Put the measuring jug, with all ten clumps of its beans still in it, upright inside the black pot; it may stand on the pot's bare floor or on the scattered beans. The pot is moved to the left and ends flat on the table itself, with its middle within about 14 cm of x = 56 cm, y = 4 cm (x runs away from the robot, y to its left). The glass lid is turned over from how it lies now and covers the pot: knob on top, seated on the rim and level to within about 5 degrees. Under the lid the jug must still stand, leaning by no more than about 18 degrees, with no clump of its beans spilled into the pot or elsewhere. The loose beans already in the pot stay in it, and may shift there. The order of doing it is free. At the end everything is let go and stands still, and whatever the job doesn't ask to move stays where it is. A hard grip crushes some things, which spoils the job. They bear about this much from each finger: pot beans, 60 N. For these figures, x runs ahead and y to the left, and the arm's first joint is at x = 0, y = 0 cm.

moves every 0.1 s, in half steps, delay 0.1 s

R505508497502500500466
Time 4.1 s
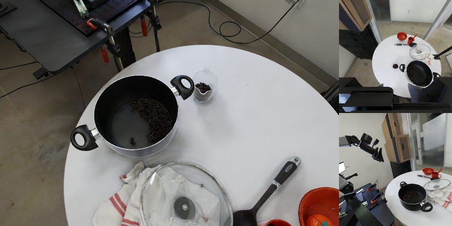C562 R500561381555567450433500426074

R509516496504502503466
R520538490507504505481
R530560483510508510500
R541590477517510516500
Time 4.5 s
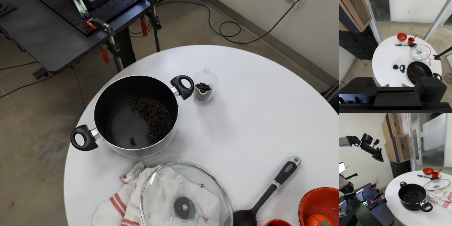C562 R502562379555567450433500426040

R547612476521512518500
R556628472525516521500
R561636471526518523500
R565636468524520523500
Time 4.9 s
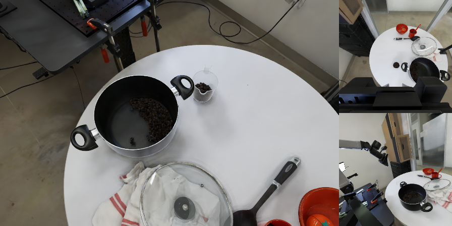C562 R511581374544578456428502431039

R568632464523520521500
R570628464523520521500
R570630466523520519500
R562626471521518518500
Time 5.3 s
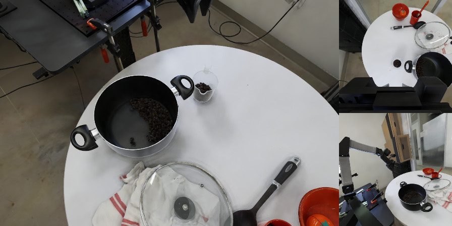C562 R522599368533586462423502437039

R553622479523518521500
R543604486519516518500
R539590487515512515500
R525568495510510512500
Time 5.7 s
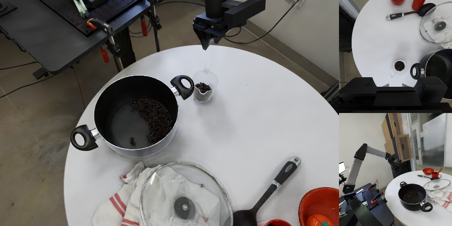C562 R532618362521593470417501444039

R518554499508506510500
R504540509506504509500
R500532510504502509500
R495528513504502509500
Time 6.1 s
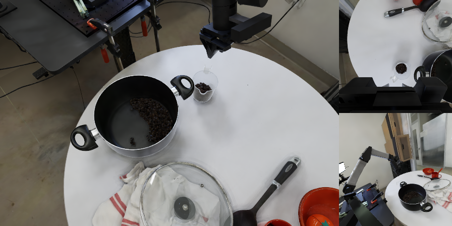C562 R535621360520594471416502447039

R493530513504500509500
R491532515504500509500
R491532515504500509500
R491528513505500507500
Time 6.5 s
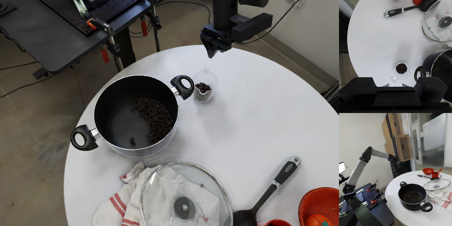C562 R535622361519594472415501447039

R492518509503500505500
R495508503
R495504503
R495504503
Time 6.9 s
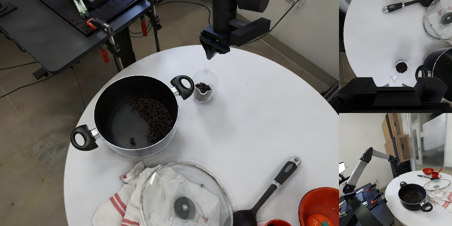C562 R535624361517595473415500447039

R495504503
R495504503
R495504503
R495504503
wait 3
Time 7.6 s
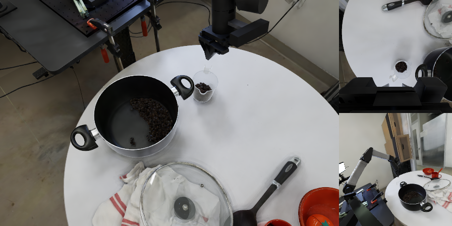C562 R534625362516595473415500447039

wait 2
R504506499
R509516498500502500500
R515540497500506500500
R521564496500508500500
R524578490498508500500
R527576485498508500500
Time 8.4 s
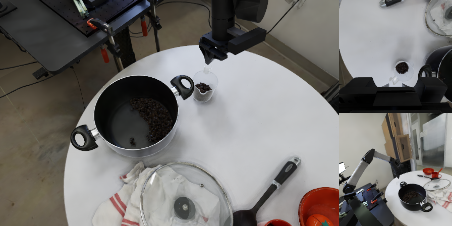C562 R535632362515595474414499449039

R527564475496506497500
R531554467495504495500
R529538467495502493500
R526530468495502493500
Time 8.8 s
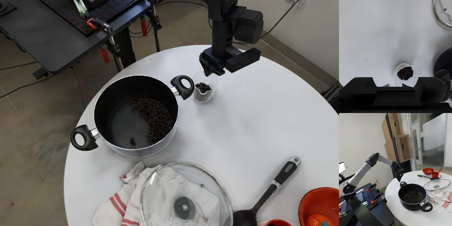C562 R537646361513596474413498451039

R522518472495502495500
R519508475495502495500
R515500476495502495500
R515494476495502495500
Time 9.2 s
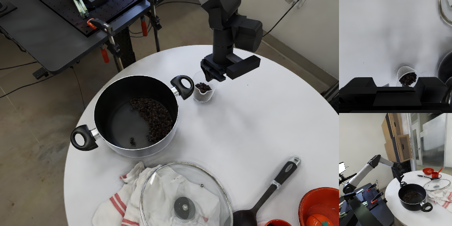C562 R538650360513596474413498451039

R514492478495502493500
R514494478497502495500
R512494482
R509496487
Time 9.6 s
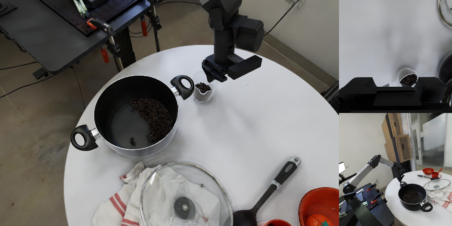C562 R540649359514595473413499451039

R499498494
R496502497
R496502497
hold
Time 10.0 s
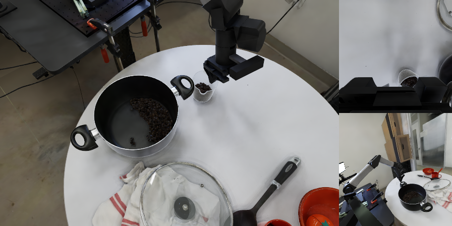C562 R540649358515595472413499451039

hold
hold
hold
R500500500500500500461
R500500500500500498461
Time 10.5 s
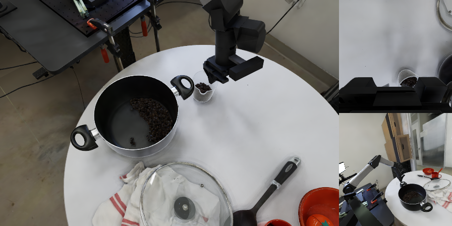C562 R540649358515595472413499451031

R500500500500500500477
hold
hold
hold
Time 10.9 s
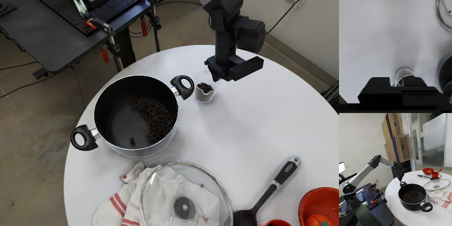C562 R540649357515595472413499451004

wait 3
R500498502
R502494502
R502488502
R504464503
R506440503
R513398498
R523358488494500491497
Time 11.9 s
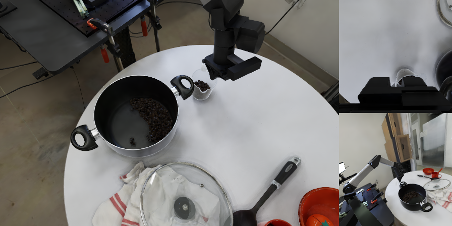C562 R536648360508597477413496451004

R525324476488500486497
R527302464486500479497
R501312453486498479497
R472336446487498483497
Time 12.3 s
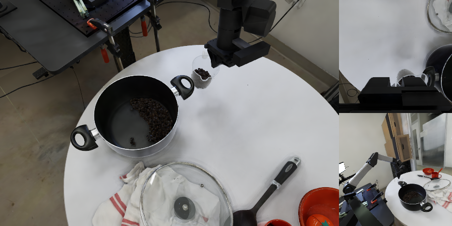C562 R537628359510597476412497452004

R431378436490498488497
R407410431494496491497
R388442434495492495497
R384464437497490495497
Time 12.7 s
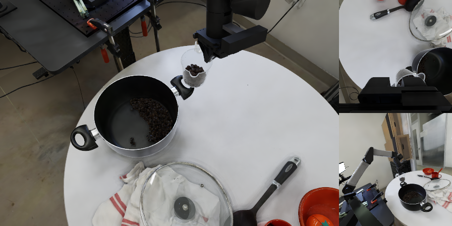C562 R525616348511595473410498456004

R385476443497486495497
R388480444497486495497
R391478443497484493497
R391476441495484493497
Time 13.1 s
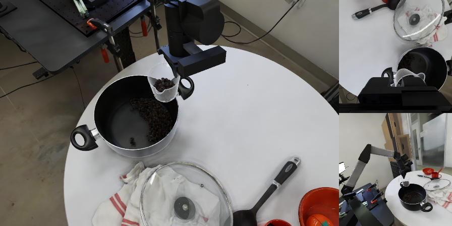C562 R501618336510596474410498457004

R403474445493484493497
R412472451493486495497
R442468464493486495497
R466470475493486495497
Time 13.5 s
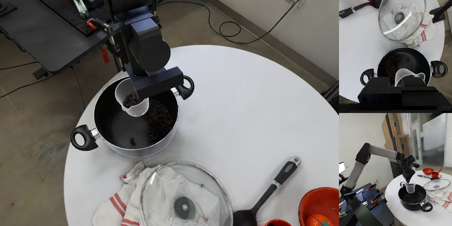C562 R483620326511596475409499457004

R494468489493484493497
R507468493493486493497
R511468496493490493497
R511468496493492495497
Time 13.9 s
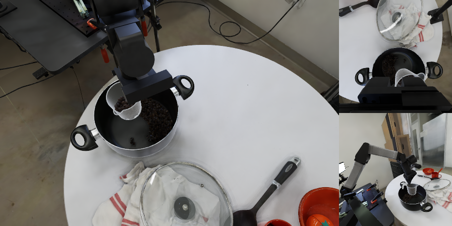C562 R481620326512596476411500454004

R509468496493492495497
R509468494491492494497
R507470493493494495497
R505474497493496497497
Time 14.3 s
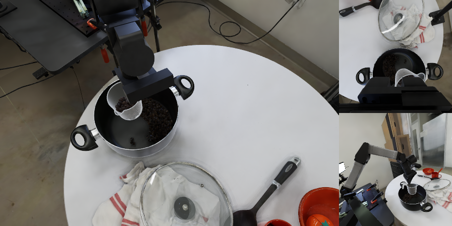C562 R482618325515595474412501452004

R502484500
R499498504
R499508506
R499510506
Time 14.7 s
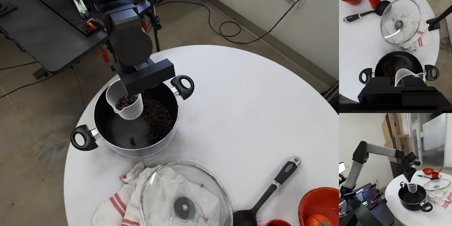C562 R482615324516595472413500451004

R500506502
R502504500
R502504500
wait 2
R500504502
hold
R500514500
R498526500
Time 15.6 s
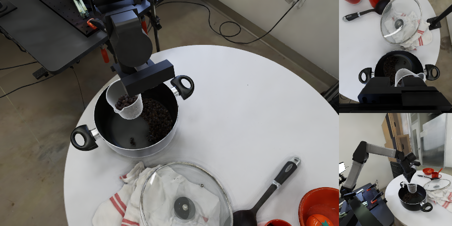C562 R482616324516595472413500451004

R494554499
R490580500
R487602504507500503497
R486622510511500504497
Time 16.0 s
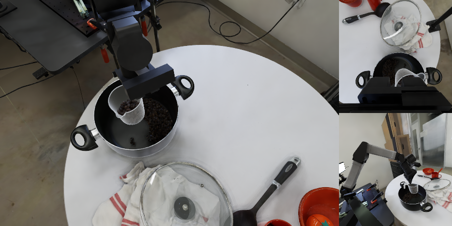C562 R483620322518593468413500451004

R484630517513500505497
R484626519513500505497
R487604516511500504497
R488584512509500504497
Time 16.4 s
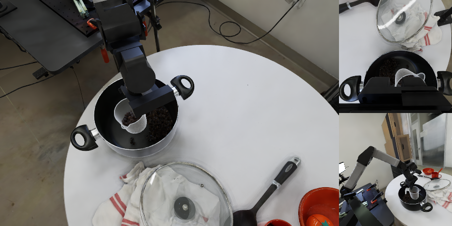C562 R483638323517594470413500451004

R488566510507500503497
R488558510506500503497
R488552512507500503497
R487550516507500503497
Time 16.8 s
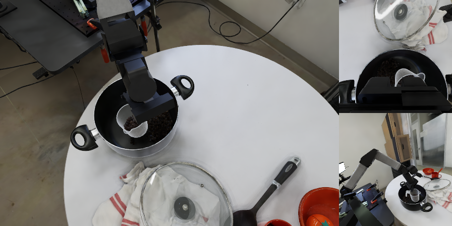C562 R483643322517594469413500451004

R487544514507500503497
R485538513507502503497
R486534512507502503497
R486534512507502503497
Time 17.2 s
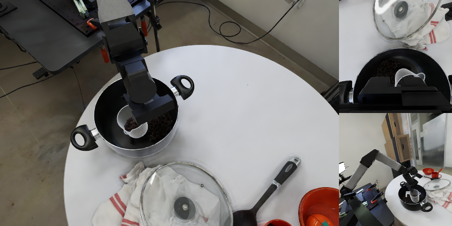C562 R483644323517594469413500451004

R488534512507500503497
R488534512507500503497
R490528510507500503497
R493516505
R494504499
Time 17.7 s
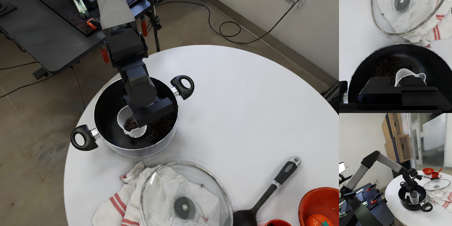C562 R482648324516595472413500451004

R496504499
R496502499
hold
hold
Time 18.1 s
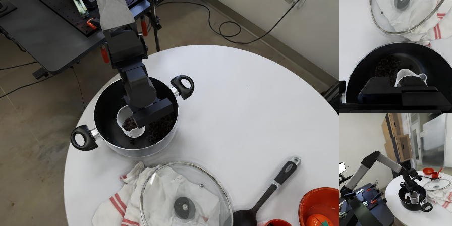C562 R481648325515595473413500451004

hold
hold
hold
R500498498498500498533
R500498498498500498533
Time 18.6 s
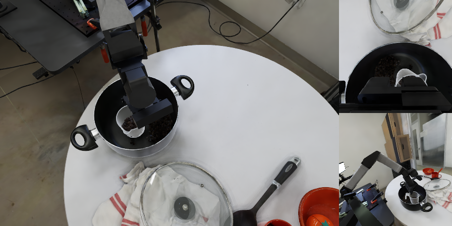C562 R481648325515595473413500451007

R502498498498500500526
R504498501
R506498501
hold
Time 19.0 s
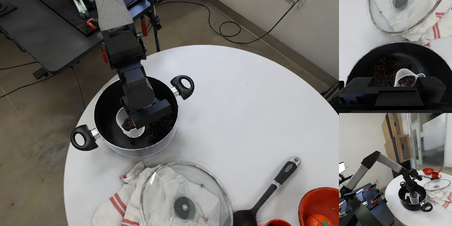C562 R481648324515595473413500451036

hold
hold
hold
hold
R499490504
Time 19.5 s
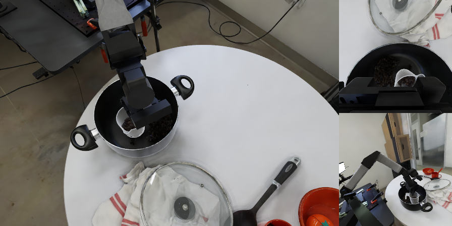C562 R481648324515595473413500451036

R500478502
R497450504
R497422506
R502398511
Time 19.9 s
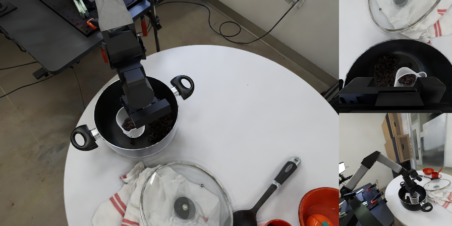C562 R480648327514596476413501451036

R509382508491500496500
R518394534491500496500
R527416560493498497500
R531444571495486495500
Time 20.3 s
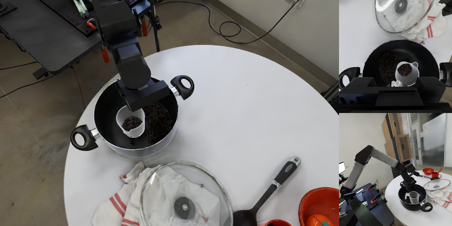C562 R480633333515596475413501450036

R533462561493476493500
R526472544489466492500
R524476535488456490500
R527476532488448488500
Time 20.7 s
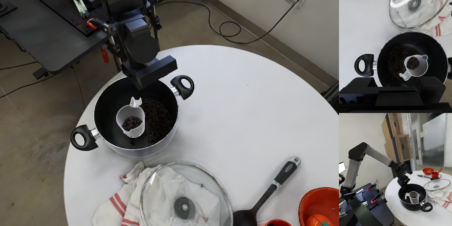C562 R483632343521595475421501439036

R529478532488442488500
R531478530488440486500
R533478531487438485500
R532490524488446488500
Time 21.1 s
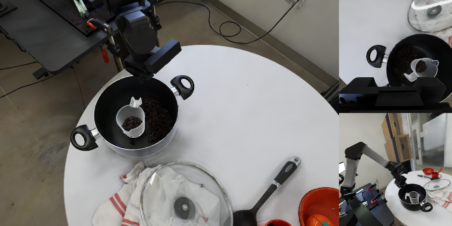C562 R485633348530593478437503423036

R533502519488452488500
R533526508490466490500
R530546504495478493500
R524560504500486498500
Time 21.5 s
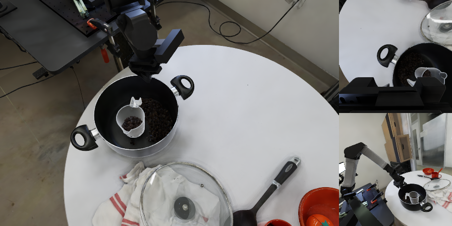C562 R489636349541589479454500411036

R514570513506492501500
R511548508504494501500
R511530506
R511514504
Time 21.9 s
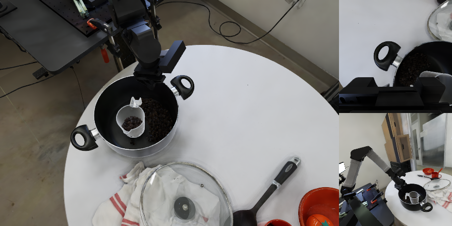C562 R490645350540590481456501410036

R510508502
R509504504
R509504504
R509504504
R509504504
R508504501
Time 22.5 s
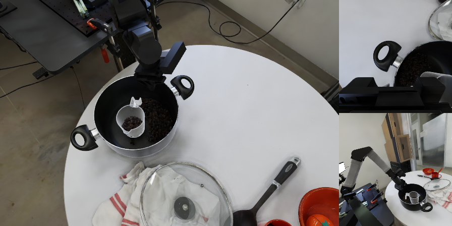C562 R490646350540590482457502410036

R506502499
R505498497
R505496495
R503496494
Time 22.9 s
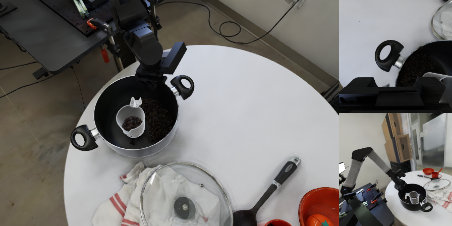C562 R491647351541590483458502409036

R503496494
R503496494
R503496494
R503496494
R501498496
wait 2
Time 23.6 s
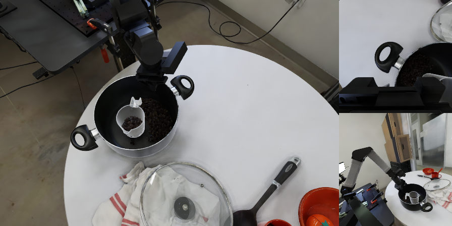C562 R491646350541589483458502409036

hold
R500500500500500500464
R500500500500500500464
R500500502500500500480
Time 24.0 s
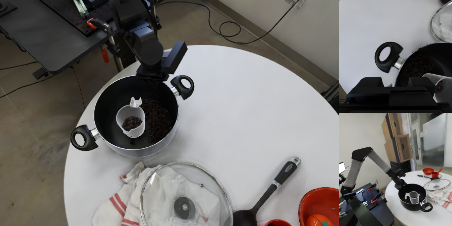C562 R491646350541589483458502409011

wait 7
R505500505
R511500506
R526500513
R543500520
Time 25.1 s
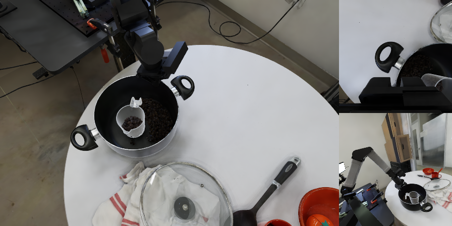C562 R492646350540590482458500409002

R565498531
R584498538
R602498544
R613498546503500494499
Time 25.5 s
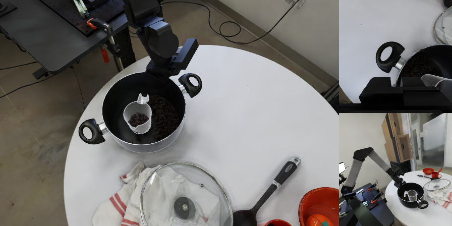C562 R499646354539590481457499410002

R615498546503500494499
R613500548
R611498546
R609498545
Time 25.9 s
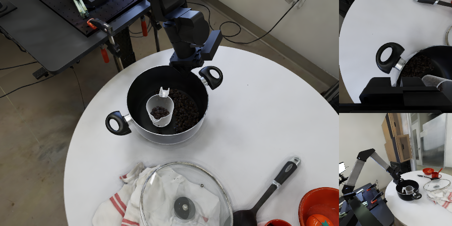C562 R517646360540590480458499409002

R609500545
R609500545
R609500547
R609502549
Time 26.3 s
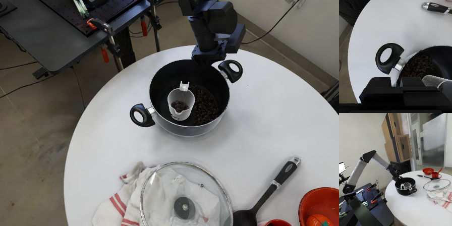C562 R535646367539590480458499409001

R603502546
R595502545
R580504538
R567504533
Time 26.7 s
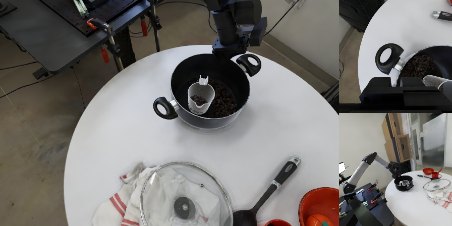C562 R550646373540590480458499409001

R550504526
R537504521
R524504515
R516506513
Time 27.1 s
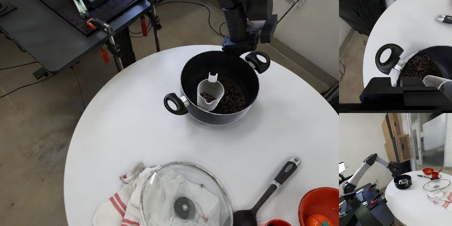C562 R556646375540590480456499410001

R512504512
R512504512
R510504512
R512504512
R510504512
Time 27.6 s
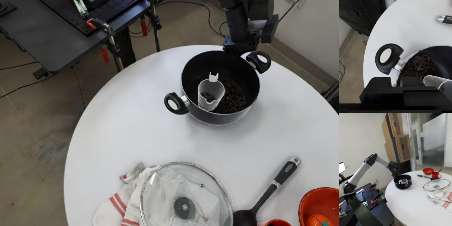C562 R556646375540590480456499410001

R508504512
R504504509
R501504506
R499504504
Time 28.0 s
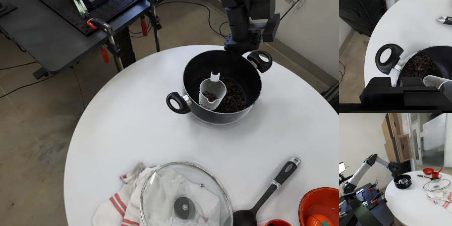C562 R557646376540589480457499410001

R499504504
R499504504
R499504504
R499504504
R499504504
R499504504
R499504504
R499504504
R499504504
R497504504502498500540
R497504504502500500540
R496502497500500502534
R494490480494506501513
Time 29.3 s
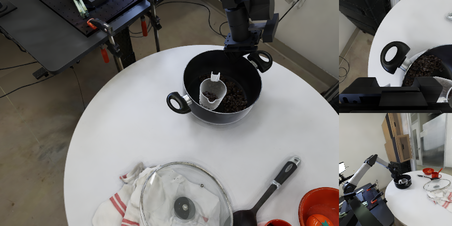C562 R558648380541590486460504408039

R492484468490508500500
R491486470491508502500
R492486476492506500500
R496484479492506500500
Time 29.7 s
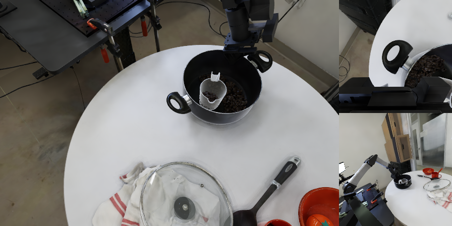C562 R558648380541590485460503408045

R497486483494504499500
R500478490
R501470496
R500448502
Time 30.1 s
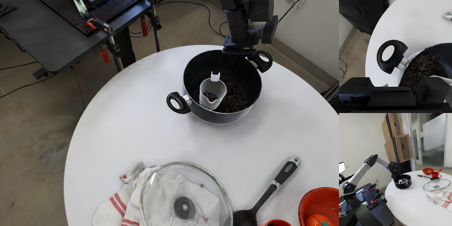C562 R557648378539590482458501409045

R495428507
R488408500499502494500
R483398491500504492500
R466406465501510486500
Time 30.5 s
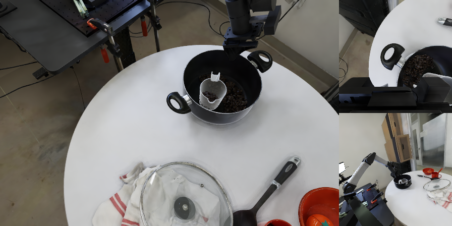C562 R556637377541589481458500409045

R454418444504516480500
R434442420507524473500
R426460409509528465500
R417476411512532458500
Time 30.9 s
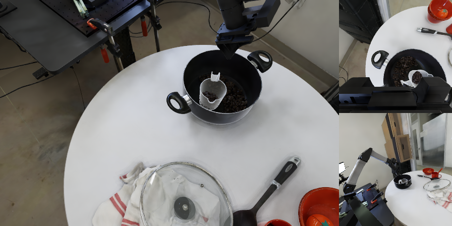C562 R546626361549582472446504416045

R414484418517534454500
R414488429520536451500
R417490433520536447500
R420488438519536445500
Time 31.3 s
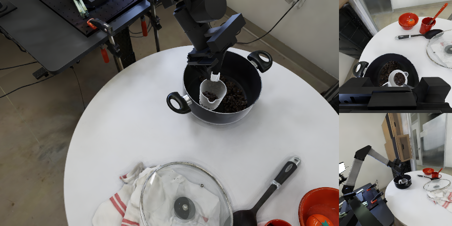C562 R529625341561568459430520431045

R420488438521536445500
R422488438521534445500
R424490437519534443500
R424508437521532443500
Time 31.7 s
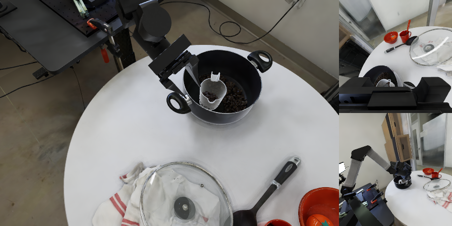C562 R514619323566547442425541448045

R421538442529532446500
R419572444534528449500
R423580436532528449500
R431576422523524452500
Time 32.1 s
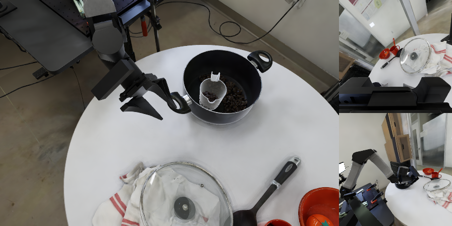C562 R499623310563535431428560465045

R438568411517522452500
R447566413514516460500
R452568422515512466500
R469560439513504474500
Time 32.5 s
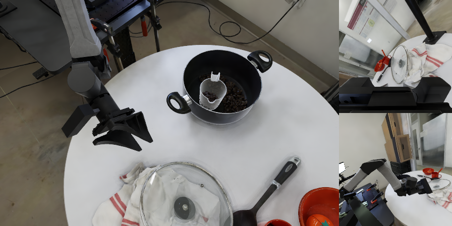C562 R483635290556525421438576480045

R480552454510500480500
R495542475509496485500
R504538491508494489500
R511534504509492494500
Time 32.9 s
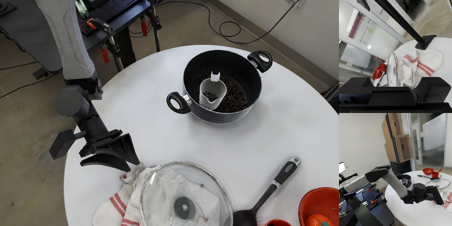C562 R478638282554522419442580483045

R514530511509492494500
R513528515507492495500
R513526515507492495500
R513528515507492495500
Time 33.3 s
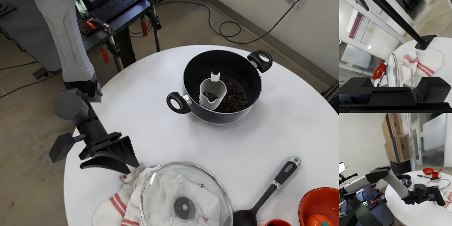C562 R478639281554522419443580483045

R513528515507492495500
R512526514507494495500
R508516512505496497500
R505504505
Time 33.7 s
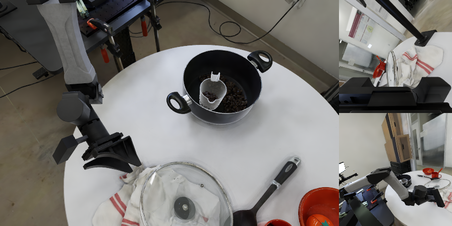C562 R479643283557523421445582484045

R502496498
R502496498
R500496498
hold
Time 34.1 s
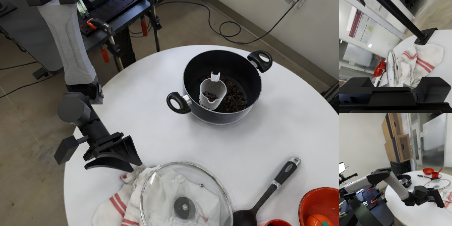C562 R480642283558523422445582484045

hold
R504502499
R506504499496500499500
R513508494492500500500
R522516492490498500500
R527520485494498499500
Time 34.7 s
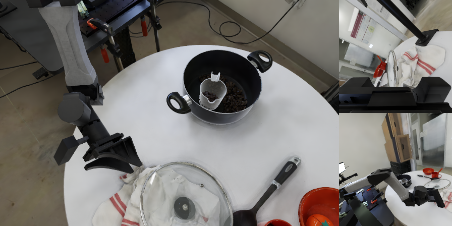C562 R480643282558520421446582481045

R530518479
R530512471
R529508467
R529506467
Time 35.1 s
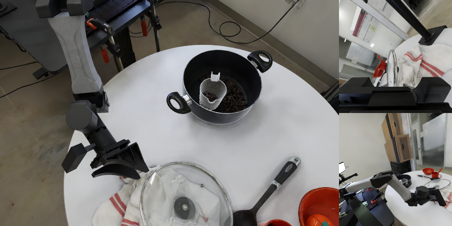C562 R485645277560518422447582478045

R528508469
R526512470
R524512470
R519512477500506502500
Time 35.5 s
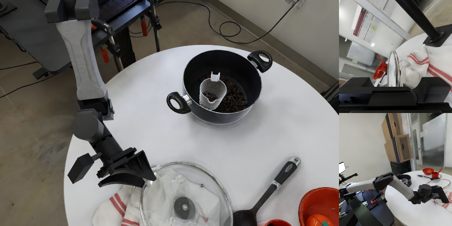C562 R489645273561518423447582477045

R514510482500506502500
R506508489
R503508494
R501510496
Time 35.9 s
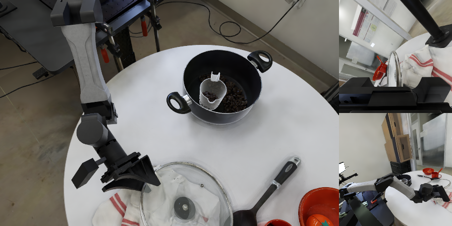C562 R491645271561518422447582477045

R500510498
R500510498
R500510498
R500510498
R502508500
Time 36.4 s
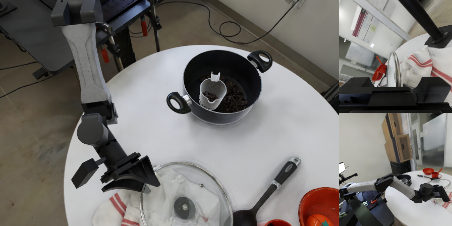C562 R491646270559518422446581478045

R500504500
hold
hold
hold
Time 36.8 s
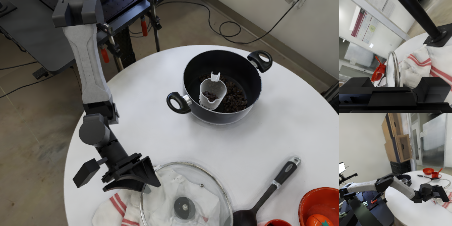C562 R492646270559519421446581479045

R500500500500500500460
R500500500500500500460
R500500500500500500471
R500498500498500500488
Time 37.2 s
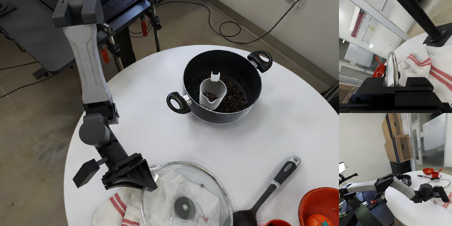C562 R492646270558519421446582480013

R500500500498498502488
R500500500498498502488
hold
hold
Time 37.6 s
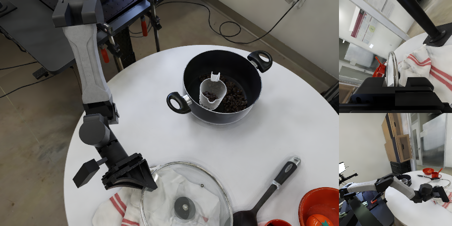C562 R492646270558519421446582480013

hold
hold
R498496498
R496494497
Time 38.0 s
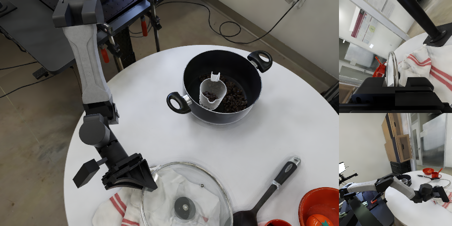C562 R492646270558519421446582480013

R497484493496500501490
R496474491494502501490
R495452485490502498490
R496430479488502498490
R497400475484502497490
R498366469480502496490
R499328471478502496490
R501288472479502494490
R501250484480502496490
R501218494480500496490
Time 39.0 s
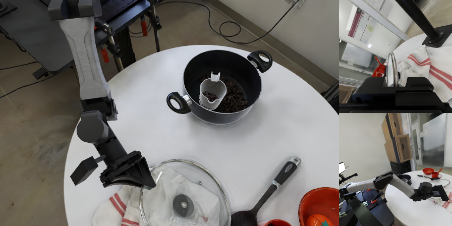C562 R490643271557524421443581483012

R499196516484500501490
R498182532485500505490
R494192554489500516490
R493210570489498526490
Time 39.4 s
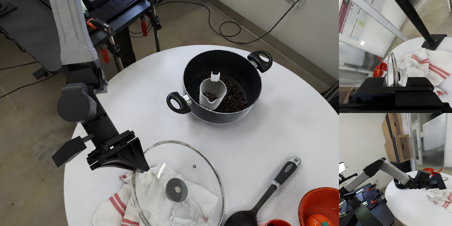C562 R487619280551541425433574495012

R494242586493496539490
R494272595493494548490
R496300597490488553490
R497316591488484555490
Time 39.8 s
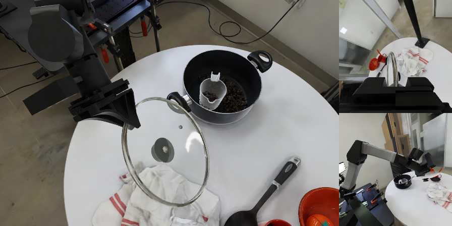C562 R484599300538567437413550501012

R502322574480472551490
R508316556471464545490
R514320545464448540490
R516340544465440536490
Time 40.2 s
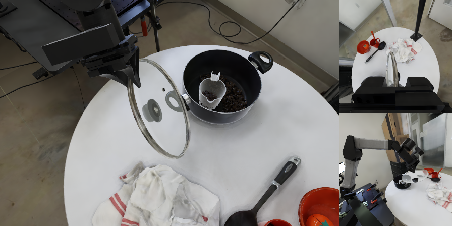C562 R485589315527582449404522484012

R526362535462430529490
R535374531461422523490
R545378531460414517490
R551382534459410513490
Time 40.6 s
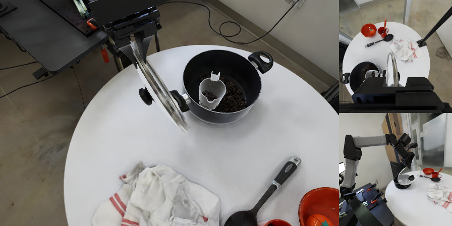C562 R488584321530585456415503448012

R563386532454408506490
R571386536453408503490
R575388545449412502490
R580392552445416502490
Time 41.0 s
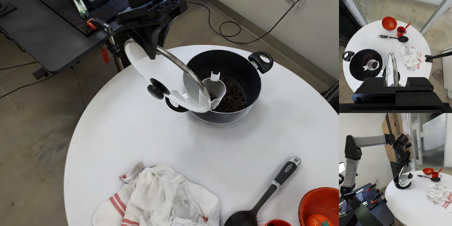C562 R498581325542583463447489416012

R583400558438422505490
R582408562434430506490
R581416568427442509490
R576422569422454512490
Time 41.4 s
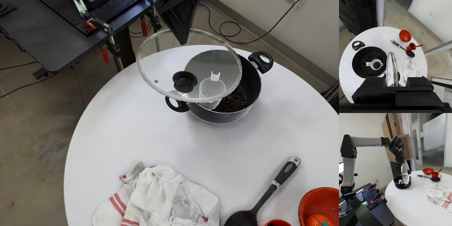C562 R514579334553575461485464408012

R570428570416468513490
R563430567413480510490
R549436562409492507490
R540438558407500505490
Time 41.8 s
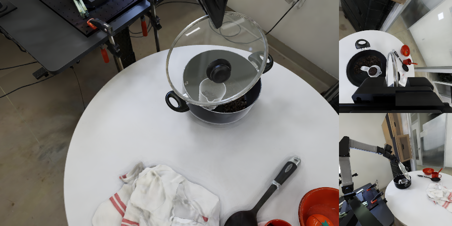C562 R530582346559563450505435424012

R527444552408510501490
R518446546409516499490
R507458536417520498490
R496492532427522507487
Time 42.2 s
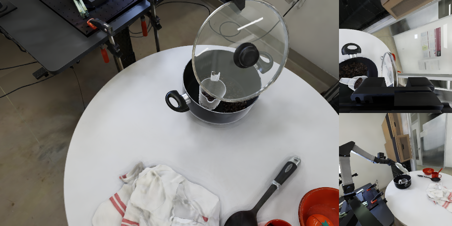C562 R545581359566527430501406465015

R482508521441522511487
R477500512449520511487
R477478506460518507490
R481462504469514502490
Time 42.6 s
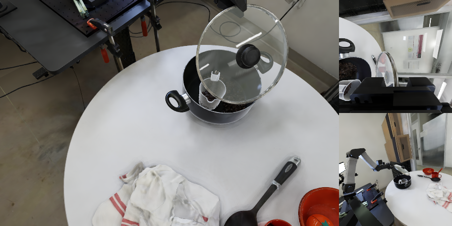C562 R546590363562512422505401489015

R485452503478510498490
R485446501483506495490
R488446500487506493490
R488450500489504494490
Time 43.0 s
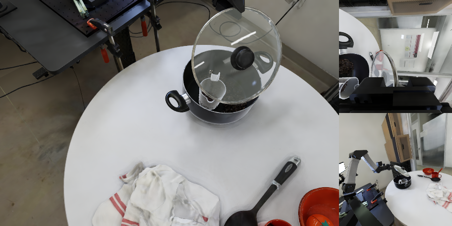C562 R546589363560508420506400495016

R489452502491504494490
R489452502491504494490
R489454502491502492490
R494458501493502493490
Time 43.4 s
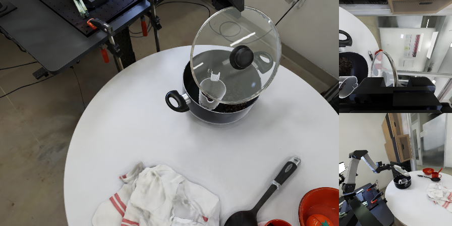C562 R545588363559507419507400497016

R496462501495500493490
R500464500497500493490
R500472500499500494490
R502486500
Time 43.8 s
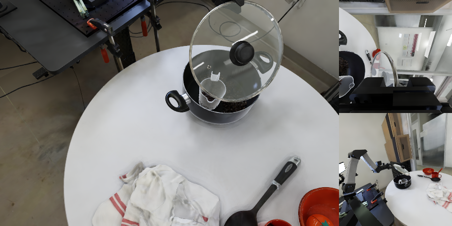C562 R544584363558504419505400499016

hold
R504506501
R504506501
R504506501
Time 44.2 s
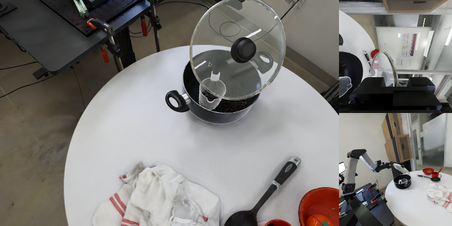C562 R544583363558503419504400499016

R502504500
R502504498
R502504498
hold
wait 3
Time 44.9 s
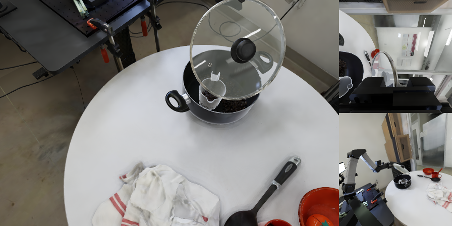C562 R544583363558503419504400498016

R500506498
R499512496
R496526491498500500490
R492538486
R492546486500502502490
R490556486501502506490
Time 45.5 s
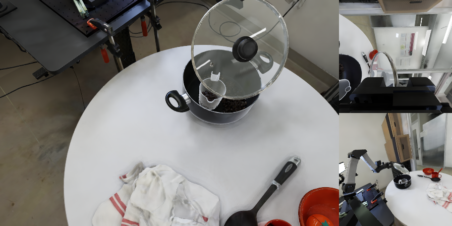C562 R544584363558500419499400500016

R488552486501502506490
R488544486
R488542486
R490542488
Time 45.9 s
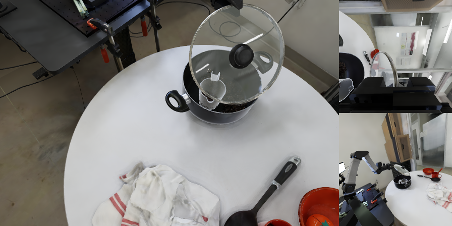C562 R543587362557500418499400500016

R490542488
R490544490501500504490
R491538492
R493534493501498506490
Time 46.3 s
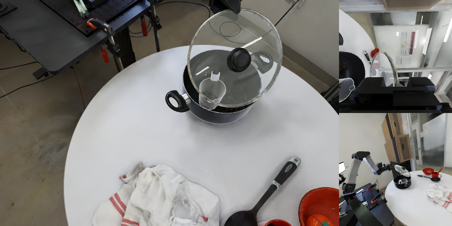C562 R542589361557499418498400500016

R495530495501498506490
R495528495501498506490
R495530495501498506490
R495530495501498506490
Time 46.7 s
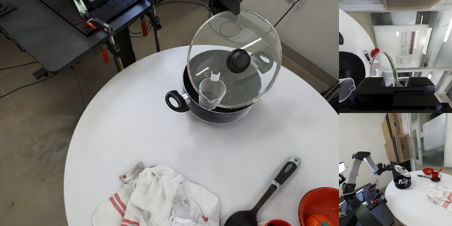C562 R542590361557499418498400500016

R495526495501498506490
R496516499
R498506502
R500504502
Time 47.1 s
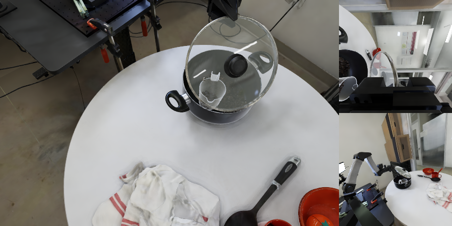C562 R542593360557500418500400500016

hold
hold
hold
hold
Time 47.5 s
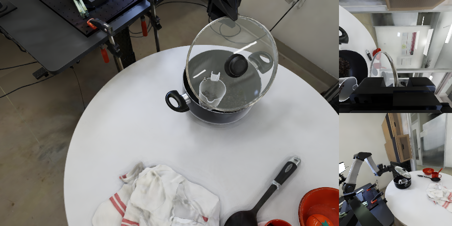C562 R542593360558500418500400500016

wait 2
R498502500
R498504500
R500510498500502502490
R500516498
R500520498
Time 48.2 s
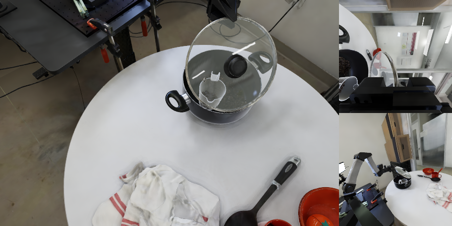C562 R542595360558501418502400500016

R500520500498502502490
R501522504502502500490
R500530508506502501490
R500536512516502501490
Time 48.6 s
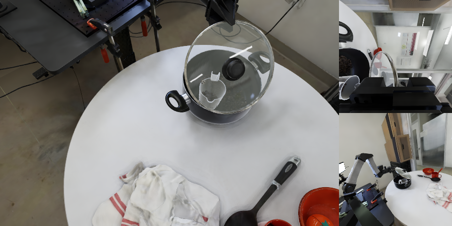C562 R541597360558500418502400501016

R499546516522502502490
R498548520524502501490
R498538522525502495490
R496534522525502495490
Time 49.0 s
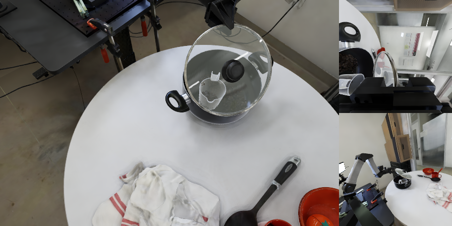C562 R542601362557507418507400496015

R494532519526502493490
R491528515526504491490
R490522512522504490490
R490520510520506490490
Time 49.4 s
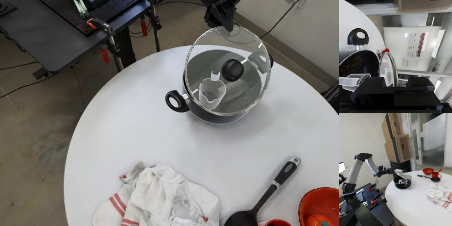C562 R542605364558514420508401489014

R490520510520506492490
R490516508518506491490
R489510506516506491490
R489506502514506492490
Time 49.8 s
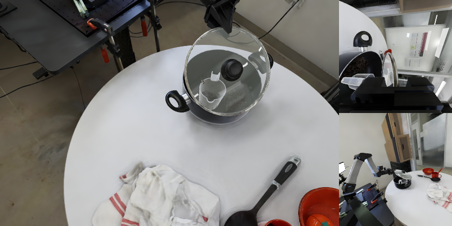C562 R542607365558517420508401485014

R489504502512506492490
R489504502512506492490
R489504502509506494490
R489502502507504493490
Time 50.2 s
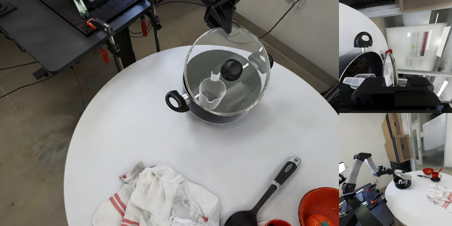C562 R542607365558518420507402483014

R492500500505504495490
R494498501503504496490
R496496499
R498496500
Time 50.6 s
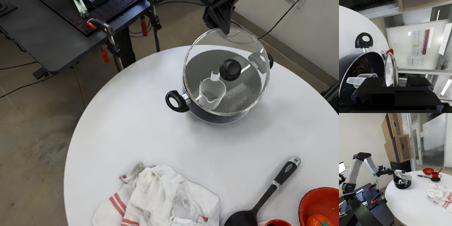C562 R541608365557519420504402480013

hold
hold
hold
hold
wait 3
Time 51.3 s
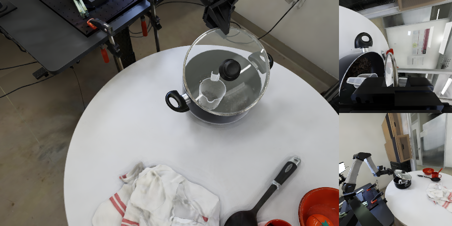C562 R541608365556519420504402479013

hold
hold
R500498498504500501540
R500500498508500501540
R502500498518500499540
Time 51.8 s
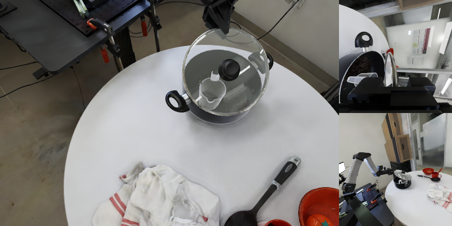C562 R540607365555521419506402479041

R505506497529500495534
R509506496541500489514
R519498496548500481506
R530490493552500473500
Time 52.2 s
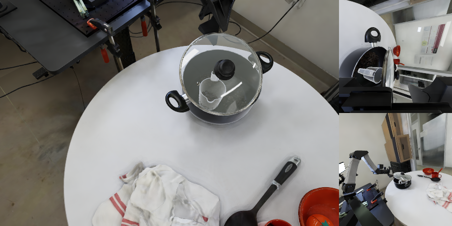C562 R536611366549540422515409462075

R538488495554500472500
R538500501558498472500
R540508504560498473500
R539516507560498475500
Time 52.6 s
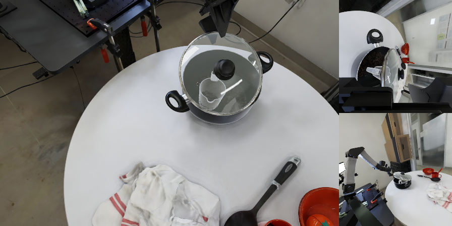C562 R536612364546558433511421440075

R541520510559498477500
R540524514553498478500
R538530515549498479500
R533544519540498481500
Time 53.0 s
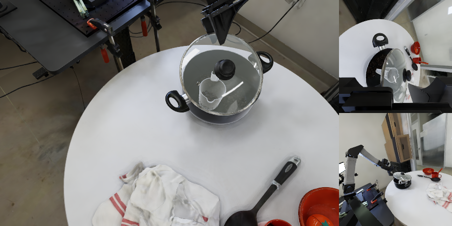C562 R537614365548569446507436423075

R526558523533498486500
R520572524528498491500
R514584525525500495500
R509586528523500498500
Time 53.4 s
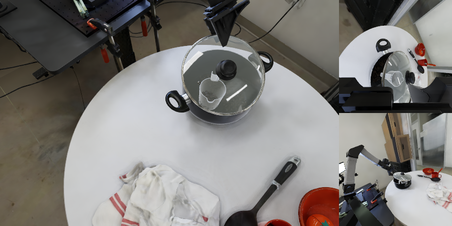C562 R540618367552571453504443418075

R503584529520500500500
R496574532518500501500
R491568535516502503500
R492558543516502503500
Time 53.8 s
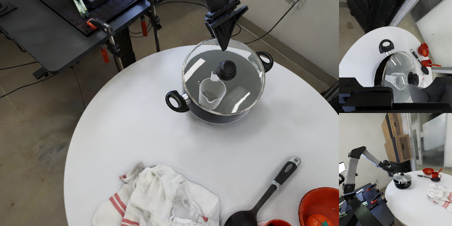C562 R541622368553571454502445417075

R493552549515500505500
R490534555513502505500
R490514555512502502500
R488478563512504500500
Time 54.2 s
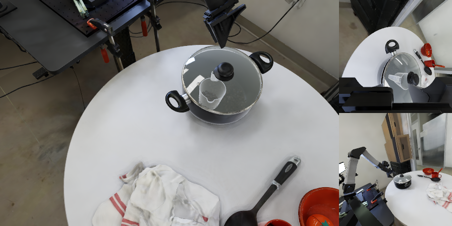C562 R541624374553572456504446416075

R489452571512504500500
R492442572513502498500
R494442566513502498500
R493466549512504500500
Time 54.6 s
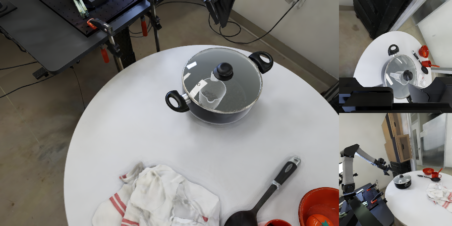C562 R539610384553573456505446416075

R499482536512504500500
R506500523513504498500
R509508518513504498500
R510512514513502498500
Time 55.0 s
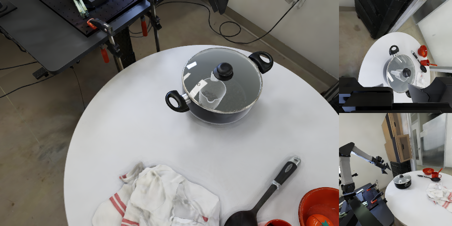C562 R538606387552573455504446416075

R511514516511500498500
R511514516511500498500
R509514516511500498500
R510514514511500498500
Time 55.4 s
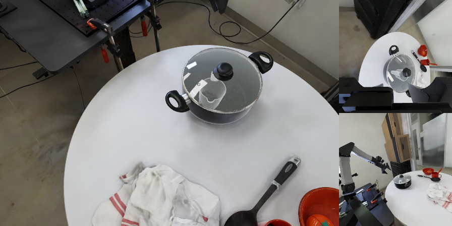C562 R538605387551573455503446416075

R508516512510498500500
R504516509508498501500
R501518506506498503500
R499518504
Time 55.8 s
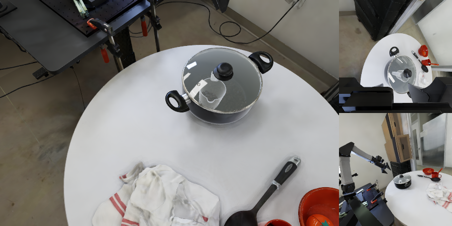C562 R539605388553573457501449414075

R498516502
R498512502
R498504500
hold
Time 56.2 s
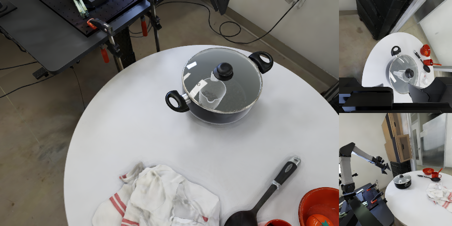C562 R539607389552575458502450413075

hold
hold
hold
hold
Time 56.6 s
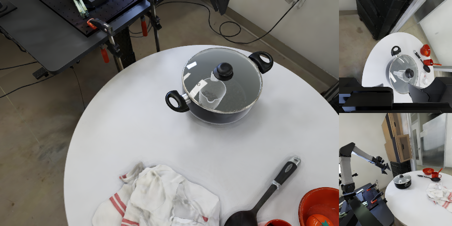C562 R539607389552575458502450413075

hold
hold
hold
hold
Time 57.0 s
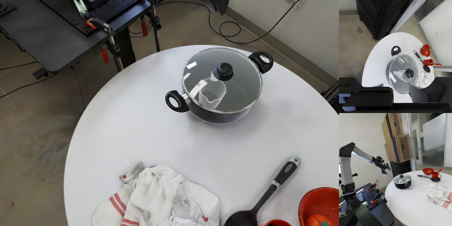C562 R539607389552575458502450413075

hold
hold
hold
hold
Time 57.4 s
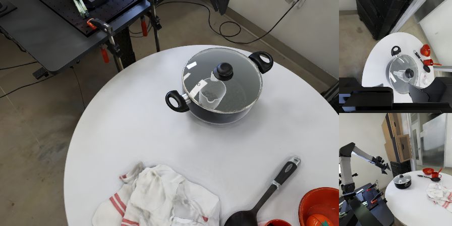C562 R539607389552575458502450413075

done
